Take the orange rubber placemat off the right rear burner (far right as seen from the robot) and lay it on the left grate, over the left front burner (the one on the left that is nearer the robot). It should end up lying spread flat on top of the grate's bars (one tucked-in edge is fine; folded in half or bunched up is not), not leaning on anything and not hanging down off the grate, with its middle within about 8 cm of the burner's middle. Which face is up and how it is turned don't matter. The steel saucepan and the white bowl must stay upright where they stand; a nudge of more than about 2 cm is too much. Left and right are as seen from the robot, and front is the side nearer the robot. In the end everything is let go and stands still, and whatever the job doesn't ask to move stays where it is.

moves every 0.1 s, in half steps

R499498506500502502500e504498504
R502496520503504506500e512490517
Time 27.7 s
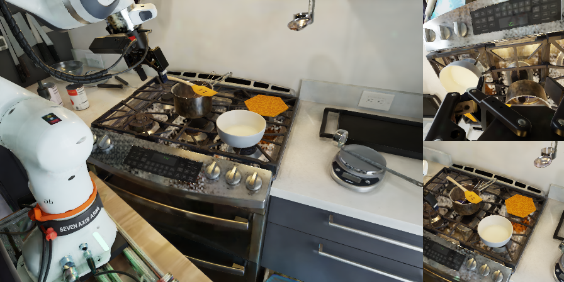C536 R457587442527596510418517555089e396491329

R506490543507510515500e527480537
R511484573512516523500e546470563
R524480603515524532500e569460591
R544482629518532540500e591456619
R570488648520538544500e611460643
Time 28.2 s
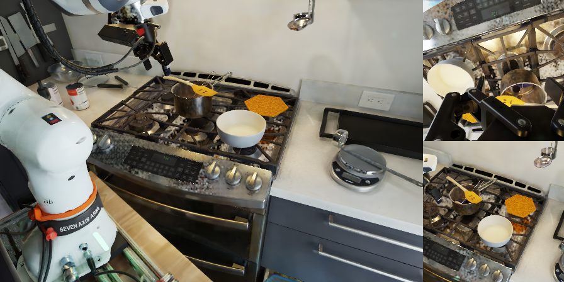C536 R459583453514598516423501564089e403488338

R599498662521546548500e631468664
R628514669521552550500e647484677
R658530672519556550500e659504684
R685552665519560548500e667528685
R708572655518564544500e671552682
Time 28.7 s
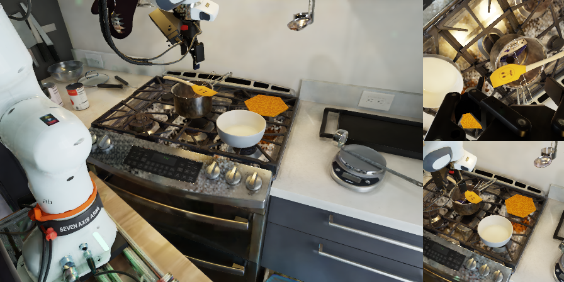C536 R484586479493595529452471583089e426486364

R654560614511546529500e625548635
R661572602511548527500e622566625
R674582591512552525500e621582614
R703598580514558525500e629600615
R719620562512558523500e634618612
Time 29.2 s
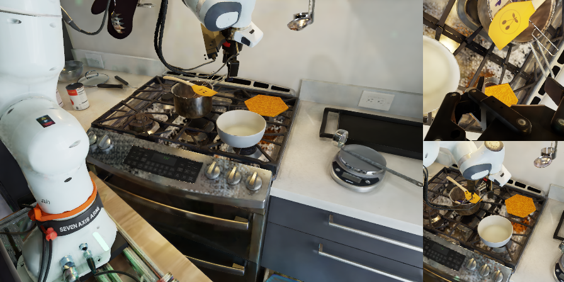C536 R516602492488592538487460591089e448497385

R715634545510556519500e627630601
R696634533509550515500e614634586
R668622527507544511500e596628570
R641600522507536509500e577614554
R609574521507530507500e556594540
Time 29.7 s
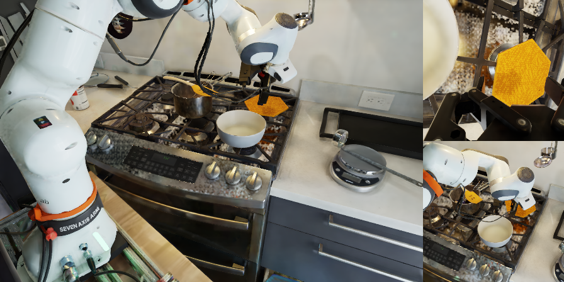C536 R547627492492590543516458589089e466516398

R578546522506522503500e539568528
R548518521506514501500e523542516
R530500521504508500500
R518492518504506500500
R515490514504506500500
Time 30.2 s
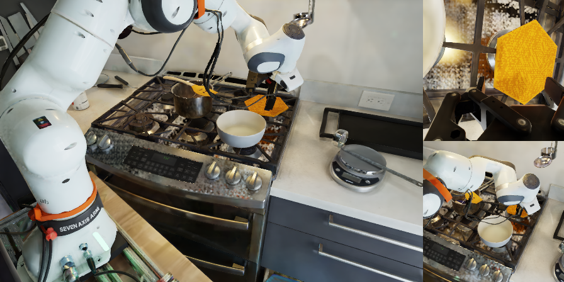C536 R553631493494589545521457588089e470523401

R513492511504506502500
R511494509
R509496507
R506500505
hold
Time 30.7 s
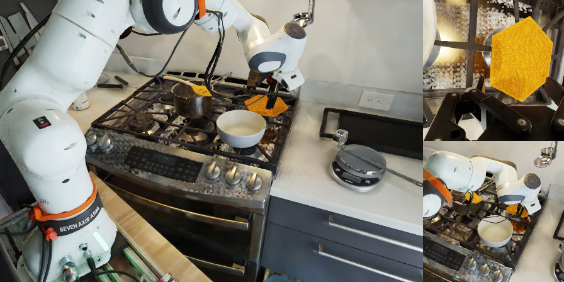C536 R555631494495588546524456587089e470524401

hold
hold
hold
hold
hold
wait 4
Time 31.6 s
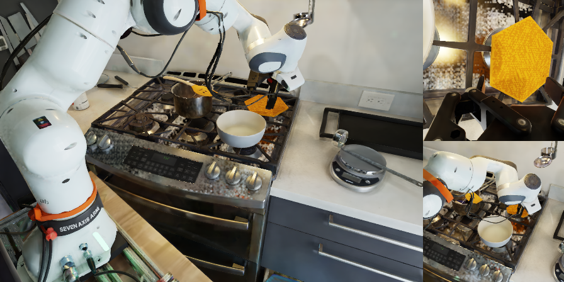C536 R555631495494588546524456587089e471524401

R495524512
R492552523500498500500
R489574535
R490572537
R498568540
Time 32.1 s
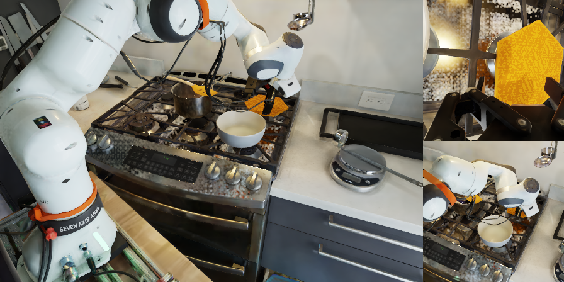C536 R552638497491589545524458587089e472528403

R506558541501500492500
R510548539501500492500
R511532531503502492500
R511526529503502492500
R511522527503502492500
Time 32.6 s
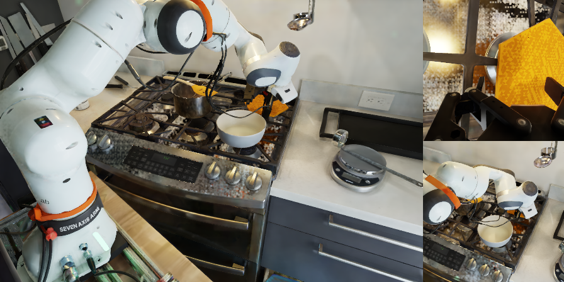C536 R551647501491589545523458588089e473536406

R511520529503502494500
R509522529501504494500
R509522527501504494500
R509518527501502494500
R511512529501502494500
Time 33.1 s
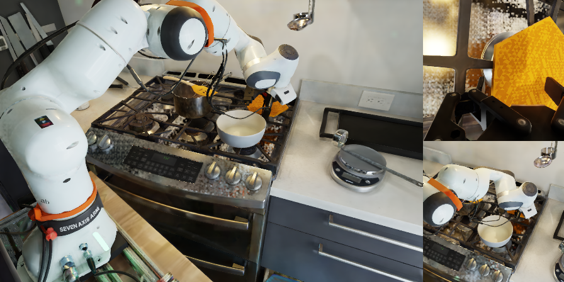C536 R552649504491589546523457587089e474540408

R514508525501502494500
R510506519501502494500
R509506513499502494500
R507506509
R505506507
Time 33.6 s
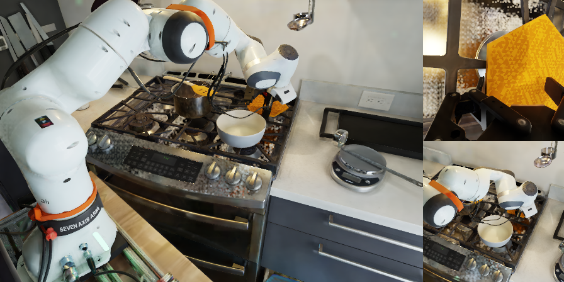C536 R552649506492588546524457587089e474542408

R505506507
R506506505499500494500
R506506505
R506504503
R504502500
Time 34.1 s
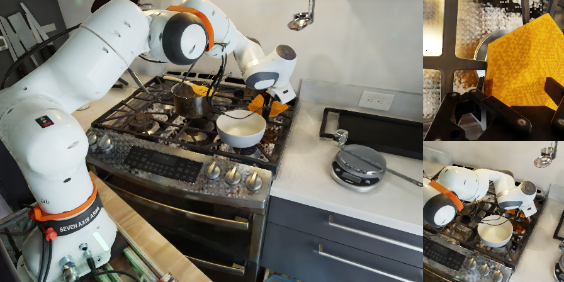C536 R553650507494589546523457587089e474542409

hold
hold
hold
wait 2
R500488498
R500480500
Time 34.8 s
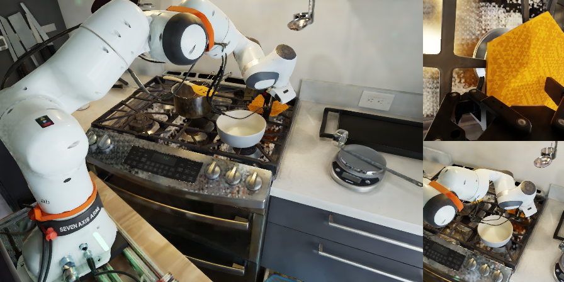C536 R553650507495589546523456587089e474542409

R497468490500500502476
R494458479500500502476
R489456469500500502460
R482458460500500504460
R477470464500498504460
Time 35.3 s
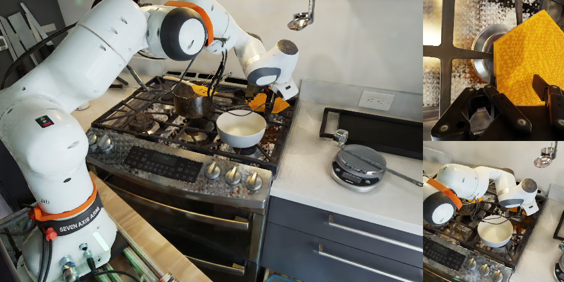C536 R555646506496589546523456587060e473540408

R477478470500498504460
R476484478500498504460
R478488482500496504460
R479490484500496504469
R481488486502496504478
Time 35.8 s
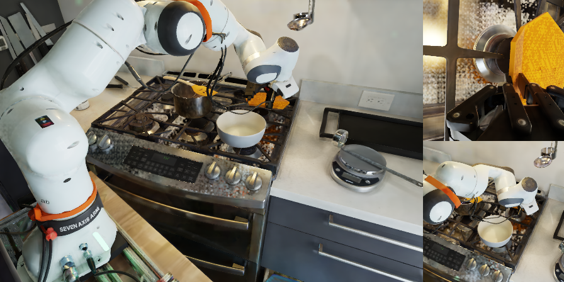C536 R555643504496589546523456587016e473537407

R479498484500496504484
R479506484500496504487
R481508486500498504487
R483508488500498504487
R487506493
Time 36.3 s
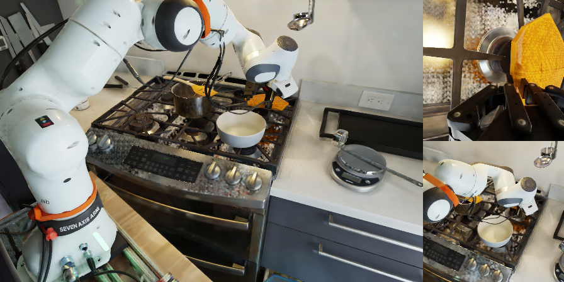C536 R553642502496589545522456587014e472534407

R490506497
R494506499
R498506502
R499464510
R502422516
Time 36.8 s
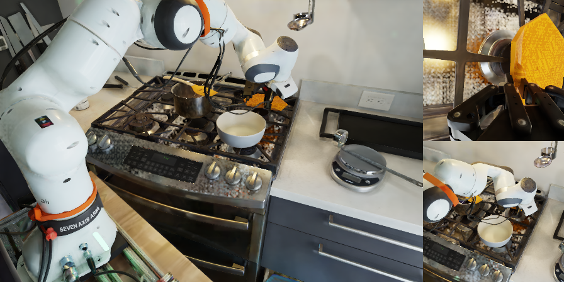C536 R552642502494589546522456587014e472532405

R501382508508500499490
R504350498515502495490
R497350490527500493490
R494364483537496492490
R496388482543492488491
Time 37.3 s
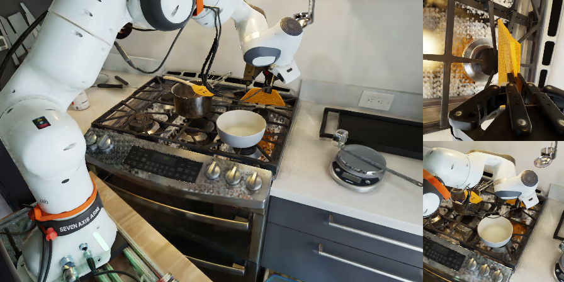C536 R550621503494581558520444580010e469521399

R502408482544492486491
R501414486544490484491
R500500500500500500491
R500500500500500500491
R503506508
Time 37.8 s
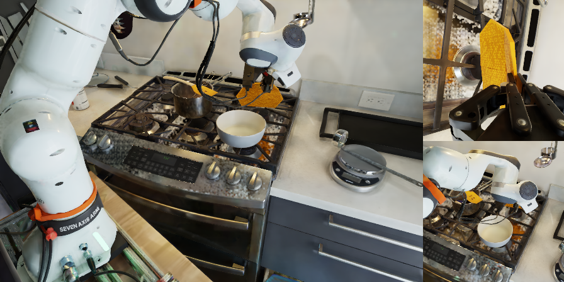C536 R547615500491572569515432572010e470514392

R511496513
R521488510
R527486511
R527484511
R527484511
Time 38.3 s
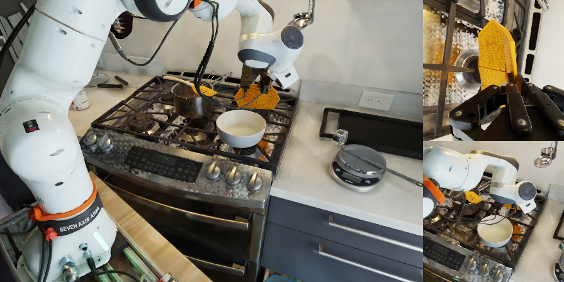C536 R545616500490572569515433572010e469514392

R527486511
R525490509
R520496506
R514504503
R508508505
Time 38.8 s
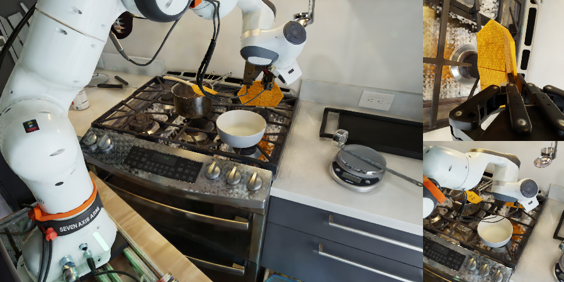C536 R548613501492572569515432572010e470514392

R504510504
R502508504
R500502502
hold
hold
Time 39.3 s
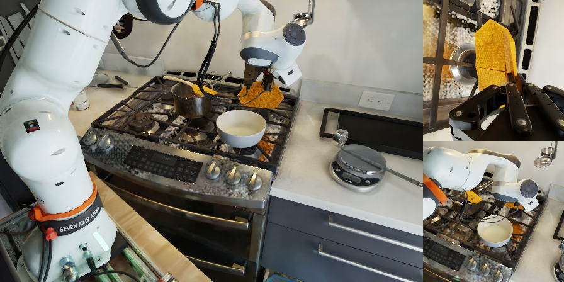C536 R549615501492572569515432572010e470515393

R500496498
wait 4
R500502476498492500491
R504506456494482501491
R510518443492472501491
R512526437494466503491
R518534443493466505491
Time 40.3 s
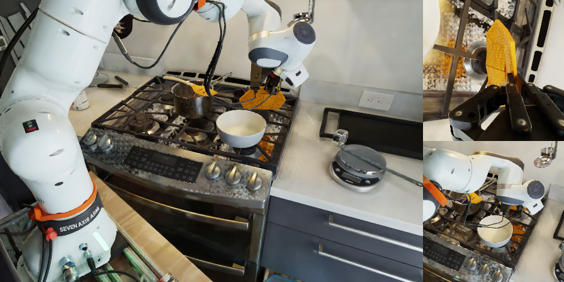C536 R551617493486576563507437577010e472516391

R521546452493468505491
R518554458492472503491
R514560461492478503491
R508552477494484501491
R504554480496488502491
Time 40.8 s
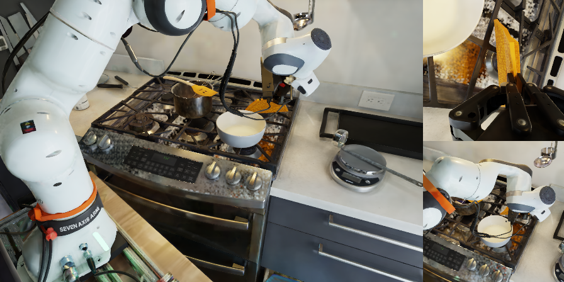C536 R554625485479580556500443582010e476520391

R502546482496490502491
R502538480496490502491
R500524484498492502491
R499526488498492502491
R497530490498492502491
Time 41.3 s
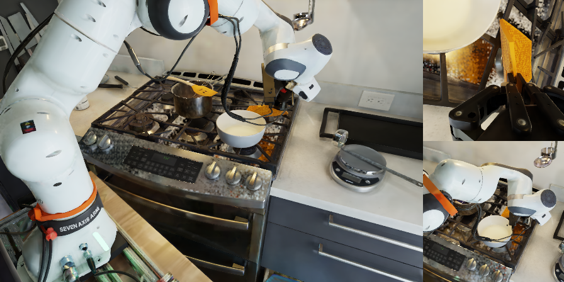C536 R555629482478582552498446584010e477522391

R497532492498494502491
R497534494498494502491
R494536495498494502491
R494534497498494502491
R494530499498494502491
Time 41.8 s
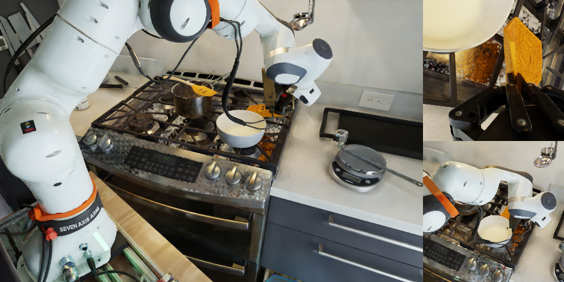C536 R555633479478583550498448585010e478523392

R496522502
R498514504
R498510504
R498508504
R498506504
R498506504
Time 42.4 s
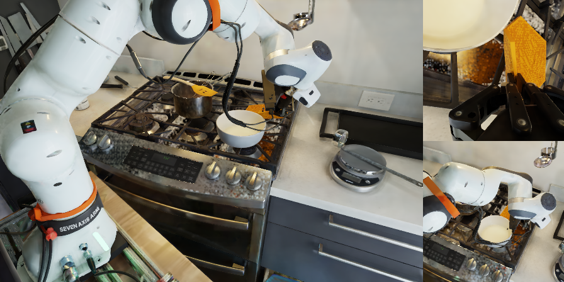C536 R555635479477584549498449586010e479525392

R498506502
R496504502
R496502500
hold
R496498500
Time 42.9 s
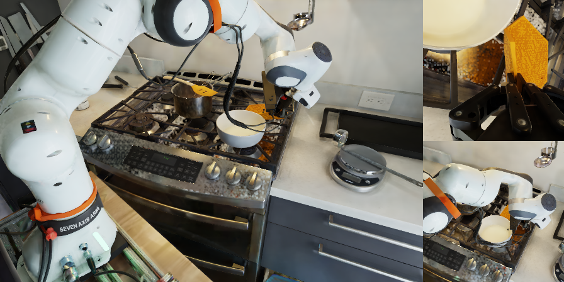C536 R555636480477584549497449586010e479526393

R496498500
hold
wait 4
R500504500
R500510500
R498512504500500500514
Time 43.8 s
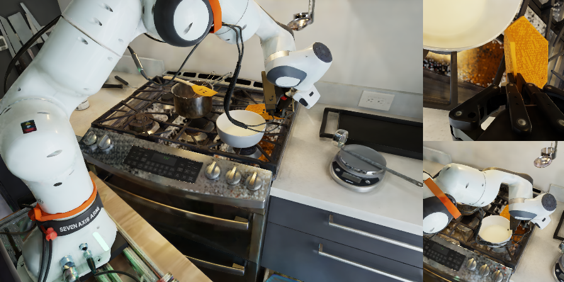C536 R554636480476584549496449586010e479526393

R497514508500500500513
R497514512500502500513
R499516514500502500505
R500516516
R502516516
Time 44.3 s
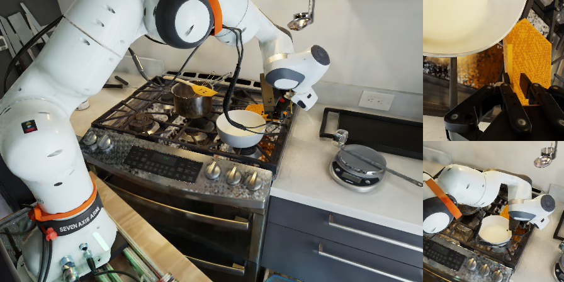C536 R553639480475584548496449586023e479527393

R504518517
R505514515
R507510513
R509506513
R509502511
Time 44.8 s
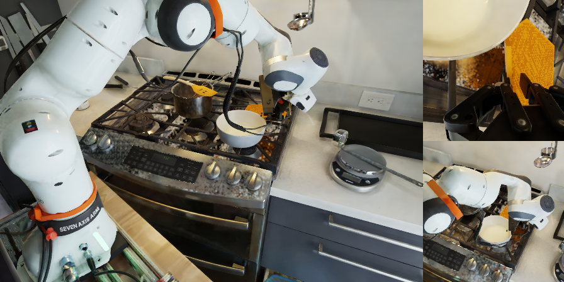C536 R552641481474584548496449586023e480528394

R509502511502504496500
R509502509
R509502509
R507502509
R503502506
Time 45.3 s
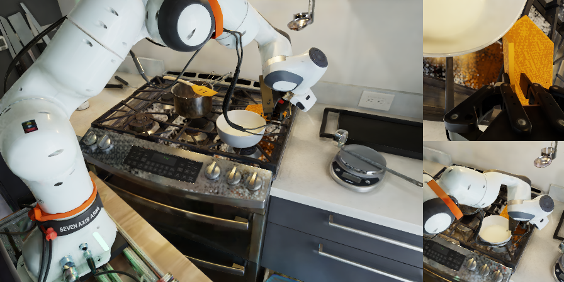C536 R553641482476584549496449586023e480529394

R502502504
hold
hold
hold
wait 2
R501498494500500500478
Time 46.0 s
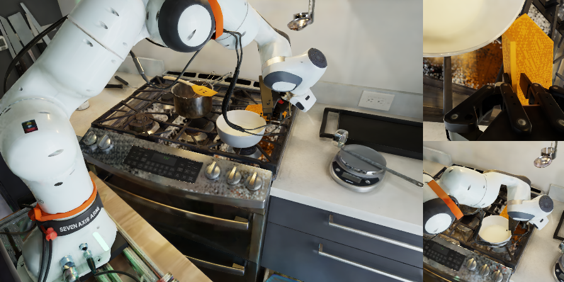C536 R553641483476584549496449586022e480529395

R501498490500500500478
R501498490500500500480
R499498490500500502490
R498454502498500502490
R497412514496500502490
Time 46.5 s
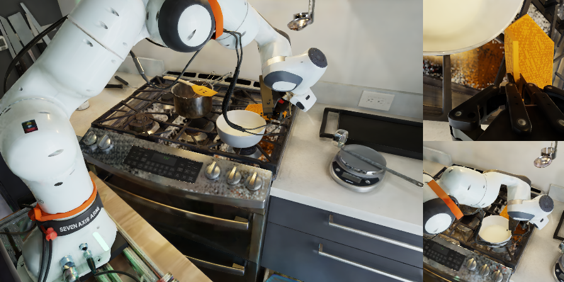C536 R554640483477584550496448585011e479528394

R495370510500500502490
R490342497500498502490
R486356481514496503490
R485380468525494507490
R479408464535492507490
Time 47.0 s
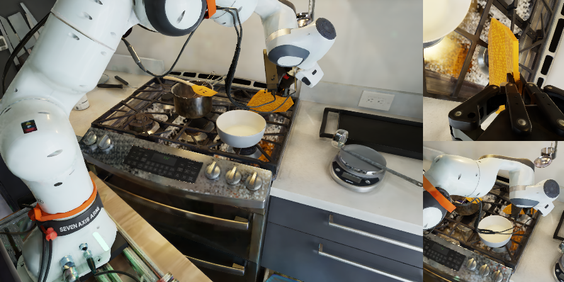C536 R556616488478578558496440580011e476520390

R473422465543488508490
R467418473545484508490
R460406480547482509490
R453392489548482507490
R448384495550480507490
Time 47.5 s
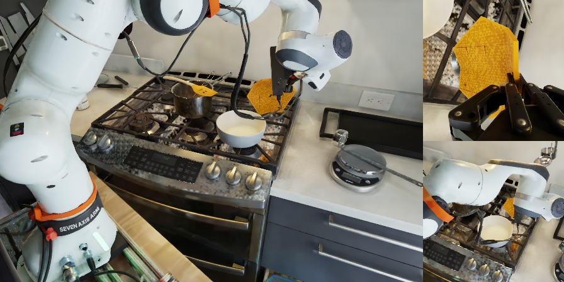C536 R555602486471557577495419558011e479516382

R440376500548478507490
R435372504547476509490
R446404499532482505490
R459440492518488504490
R469468487508492501490
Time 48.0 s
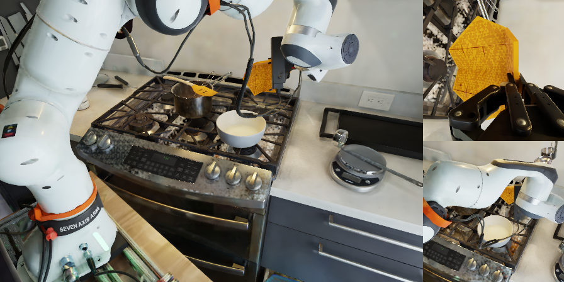C536 R550587489463538585493408539011e479514377

R471480487506492503490
R473482485504494502490
R475482486504494502490
R481484486
R485488488
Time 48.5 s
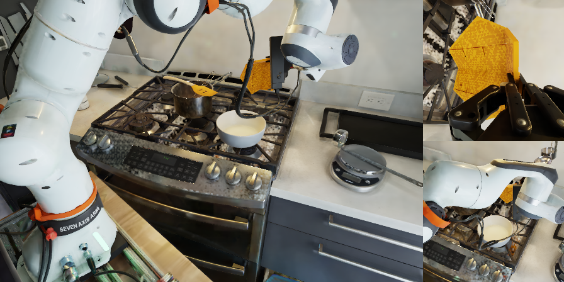C536 R548585488460536584493407537011e478513376

R491492493
R494498497
hold
hold
R504502502
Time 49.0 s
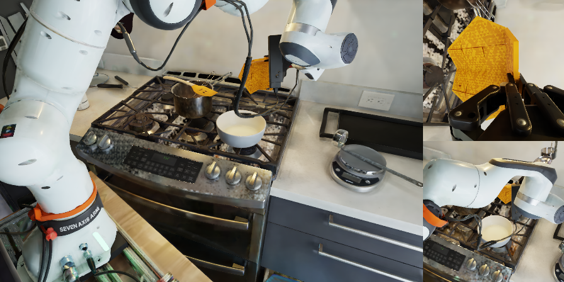C536 R546584487460536584493407536011e477512376

R504502502
R506502503
R506502503
R506502503
R506502503
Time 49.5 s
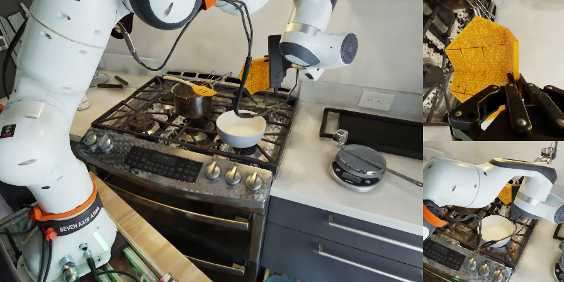C536 R546584487460536584493407536011e477512376

R506502503
R506502503
R506502503
R506502503
R506502503
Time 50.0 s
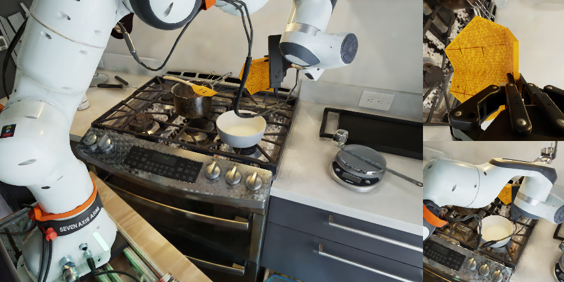C536 R546584487460536584493407536011e477512376

R504502502
R504502500
R504504500
R502502500
R502502500
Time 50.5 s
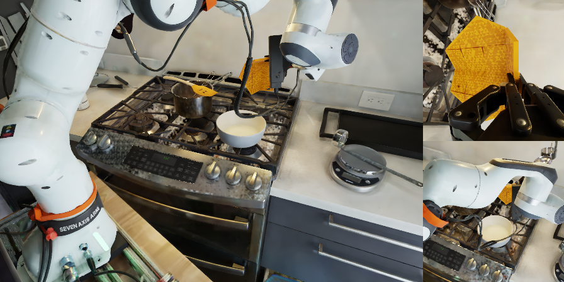C536 R547584487460536584493407536011e478512376

hold
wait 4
R475486512
R451474523500496500491
R428460535
R429462529
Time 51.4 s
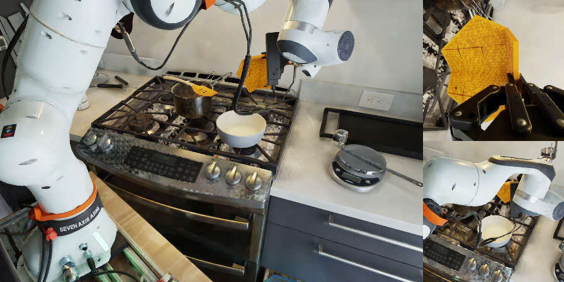C536 R543581491458534584492406535011e476511377

R419460526496496500491
R415460524
R409458525494498499491
R424466519494500499491
R420468518494500499491
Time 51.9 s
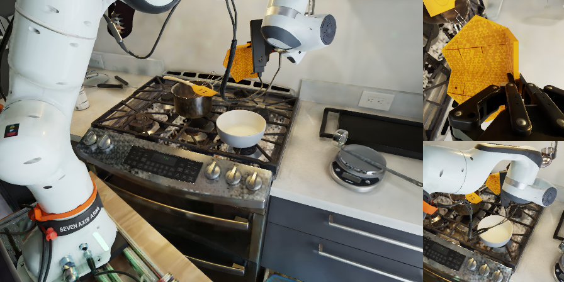C536 R530574497454534582490406534011e470506378

R416468518494502501491
R408466521494500501491
R420474516494502501491
R418474516494502499491
R414476516494500499491
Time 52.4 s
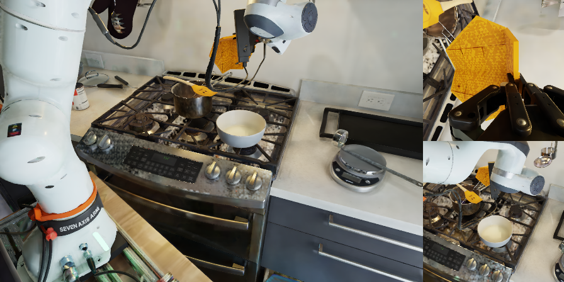C536 R518568503452534581489406533011e464501378

R404474519494500501491
R418480512494502501491
R414484512494500499491
R410486511494500499491
R402486515494500499491
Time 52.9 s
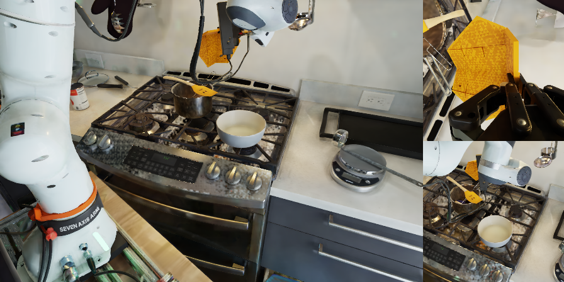C536 R503564508449534579488406532011e457497378

R419490510494500499491
R415492508492500499491
R411494507494500499491
R403496509494500499491
R417498504494500499491
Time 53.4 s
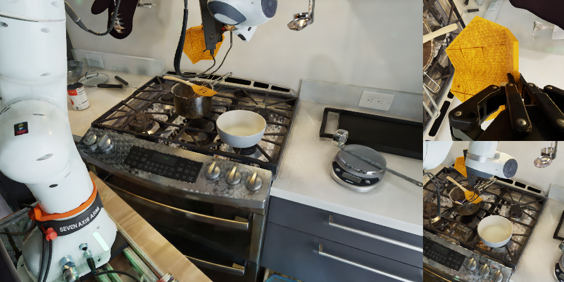C536 R489562513446534577487406532011e451495378

R413500504494500497491
R411502503494500497491
R401504506494500497491
R417504502
R415506502494500497491
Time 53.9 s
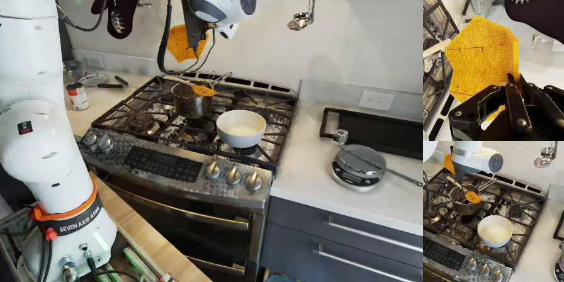C536 R474562517444534575487406533011e446493378

R413508502
R405508503
R420510500496502496491
R416510500496502496491
R414512500497502494491
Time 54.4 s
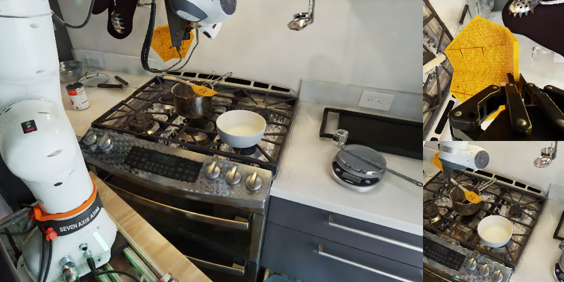C536 R459562521442534574487407533011e441491378

R405514501497502494491
R422512496499504494491
R420516496499504494491
R418518498499504494491
R410522499497502494491
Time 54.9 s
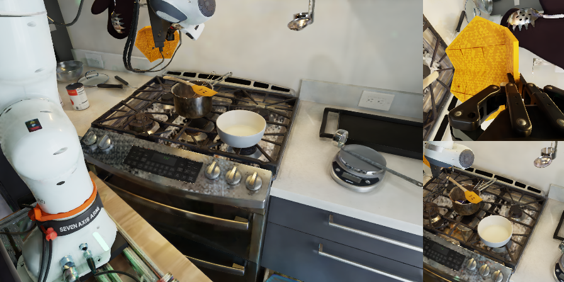C536 R444564524442534574488406533011e437490379

R426520497497502494491
R426526497499502494491
R426532499499504494491
R418540500499504492491
R430536497499502492491
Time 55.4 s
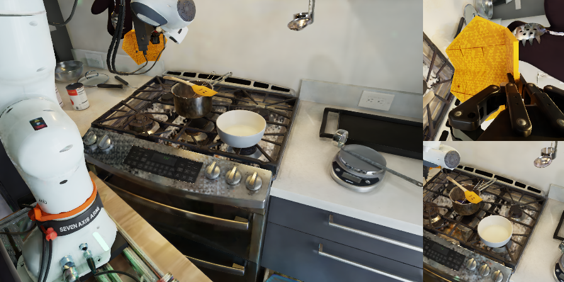C536 R429568527443534574488407534011e434490380

R430544499499502494491
R434554502499502494491
R431566507
R443560504
R445566505
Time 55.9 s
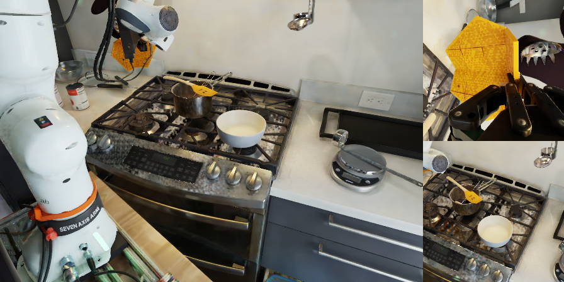C536 R417576528443535574487407534011e433492383

R447572505
R443580506
R451568505
R456574502
R462578500
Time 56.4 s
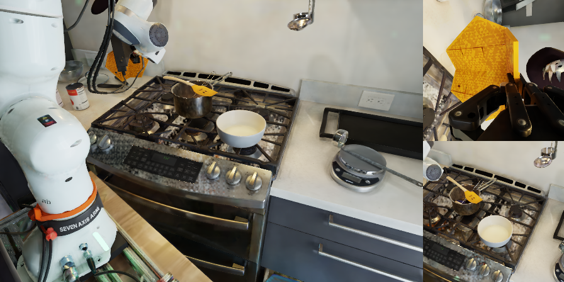C536 R408588529443535574487407534011e435495390

R460586498
R466572499
R477574484
R491576469
R498582456
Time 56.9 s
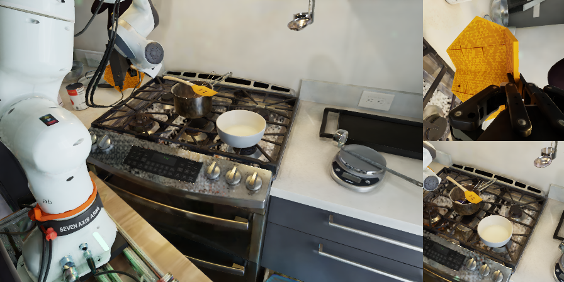C536 R404601527444535575488407534011e439499395

R500566456
R507556444
R514546437
R521542428
R526540420500498498491
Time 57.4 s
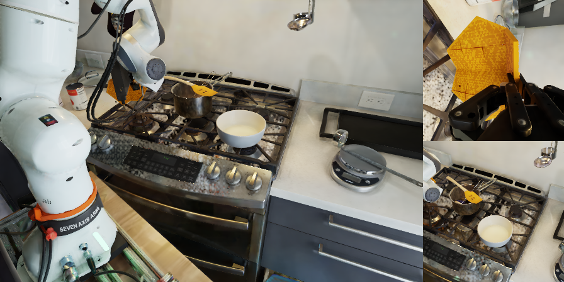C536 R407612519444537575487407535011e441501396

R526540418496498496491
R522542416491498493491
R518544415483496488491
R516542417477496486491
R516546415473494483491
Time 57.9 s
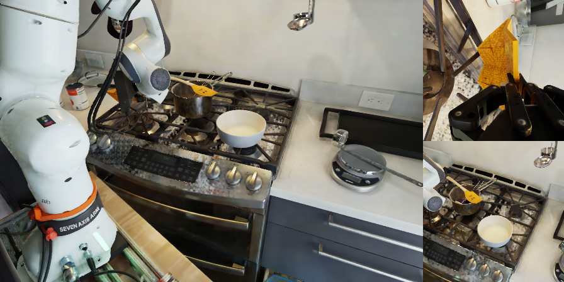C536 R412622509446543572484411542011e442500395

R518548415472496483491
R521548414468496483491
R523550414466496483491
R515532431473496485491
R512528437473496485491
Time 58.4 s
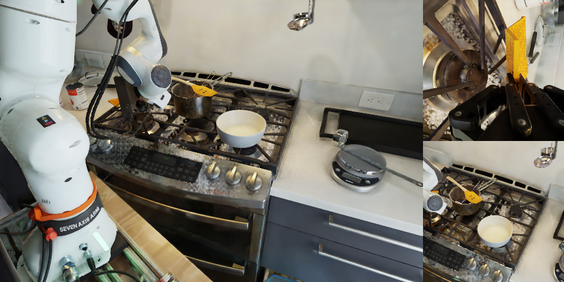C536 R416631499449558564478420555011e442499394

R512528439471498485491
R510528439470498483491
R507518450475498486491
R504514454479498486491
R506514456481498488491
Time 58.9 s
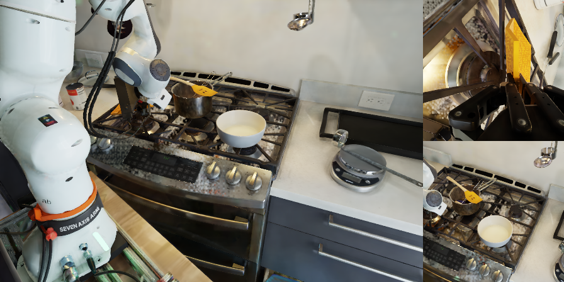C536 R417636495452567556474428565011e441499395

R508514457481498488491
R508514457483498488491
R508514459483498488491
R508514459483498488491
R508514461483498488491
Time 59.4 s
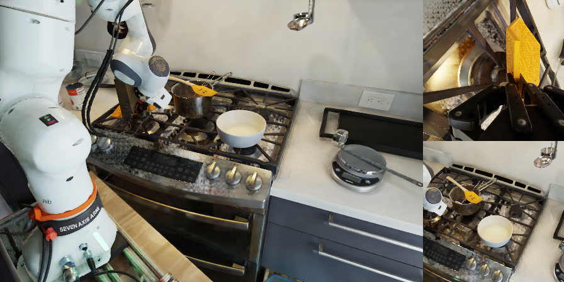C536 R418639492454573550472434570011e440499395

R507512465487498489491
R505508468491498491491
R505504470493498491491
R505504472493498491491
R505502472493498491491
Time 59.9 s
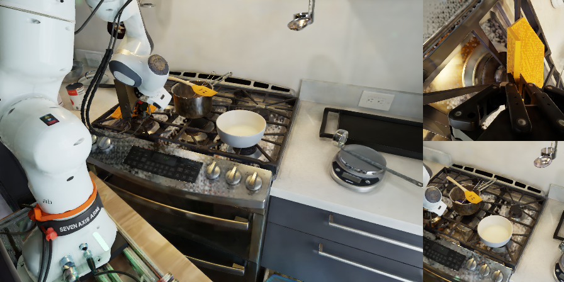C536 R419640490455575548471437572011e439499395

R505502472493498491491
R504500476495498493491
R502496482
R501494490
R500496496
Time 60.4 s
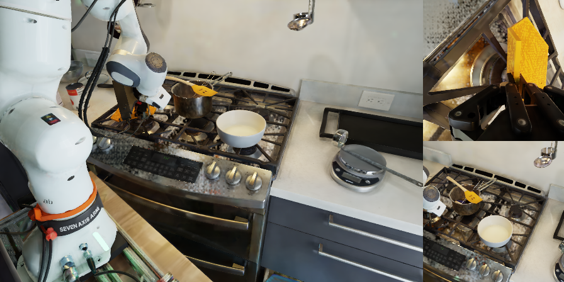C536 R419640487457578545468440574011e438498394

hold
hold
hold
hold
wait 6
R500500502500500502517
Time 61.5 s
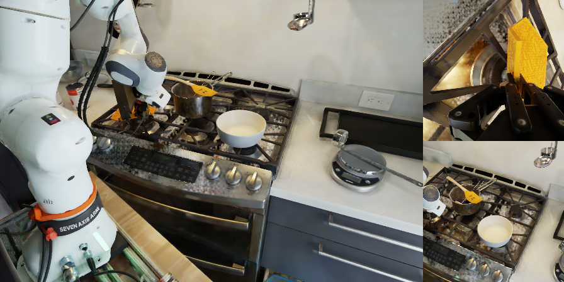C536 R419640487457578545468440574011e437498394

R500500500500500502517
R500498498500500502530
R503496494502500502522
R506482484502500502522
R509470475502500502514
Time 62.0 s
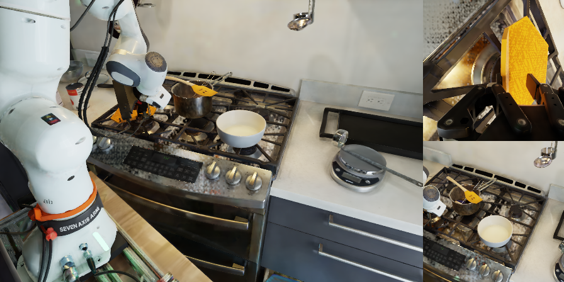C536 R420640487457578545468440574046e436497392

R512424461502498502525
R517382451502498502518
R517344451502500500538
R515324451502502498529
R506366454500502498520
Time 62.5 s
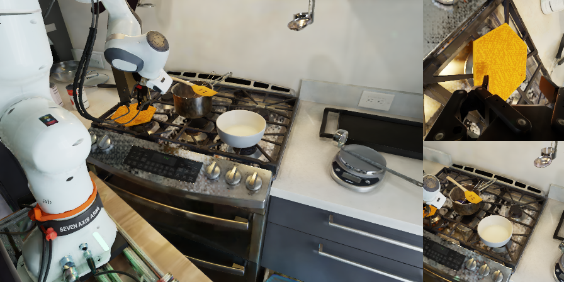C536 R423620484456577546468439573082e427489378

R502384456500502498512
R502402458
R503432466
R505458472
R502482476
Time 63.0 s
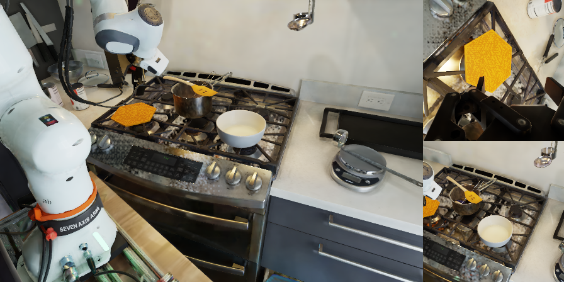C536 R423605481458578546468439573089e417485364

R502494480
R502498484
R501496488
R503496490
R501494494
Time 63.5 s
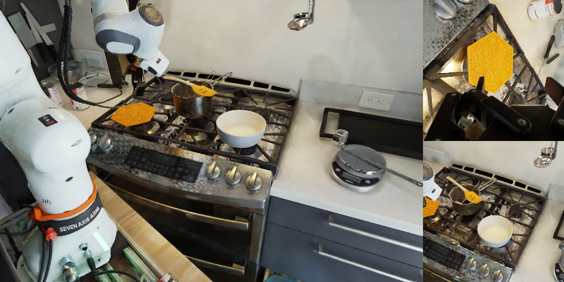C536 R423605479457578546469440573089e416485362

R498496496
hold
hold
hold
hold
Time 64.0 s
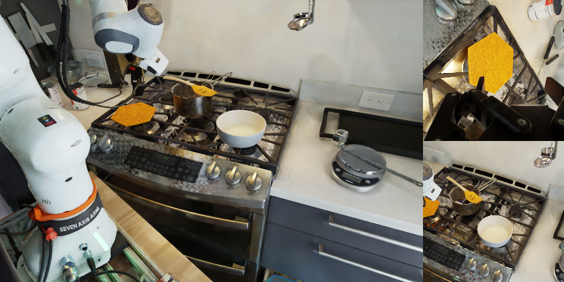C536 R423605478457578546468440573089e415485361

hold
hold
hold
hold
hold
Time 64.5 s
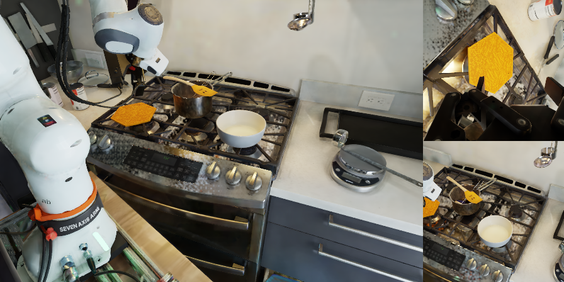C536 R423605478457578546468440573089e415485361

hold
hold
hold
hold
hold
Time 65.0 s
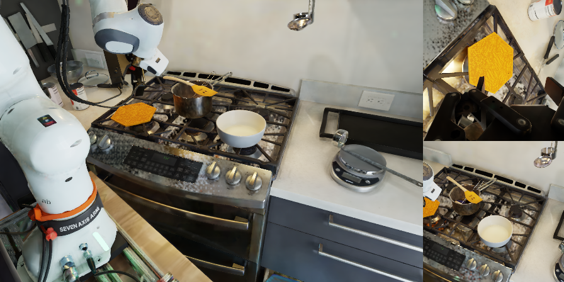C536 R423605478457578546468440573089e415485361

hold
hold
hold
hold
hold
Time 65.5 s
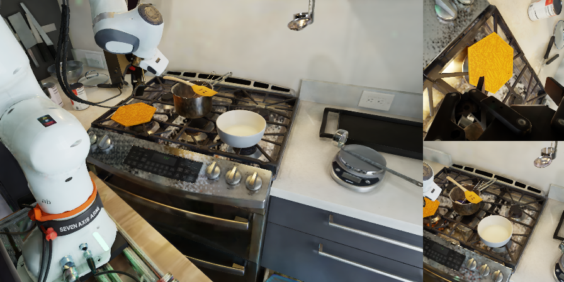C536 R423605478457578546468440573089e415485361

done
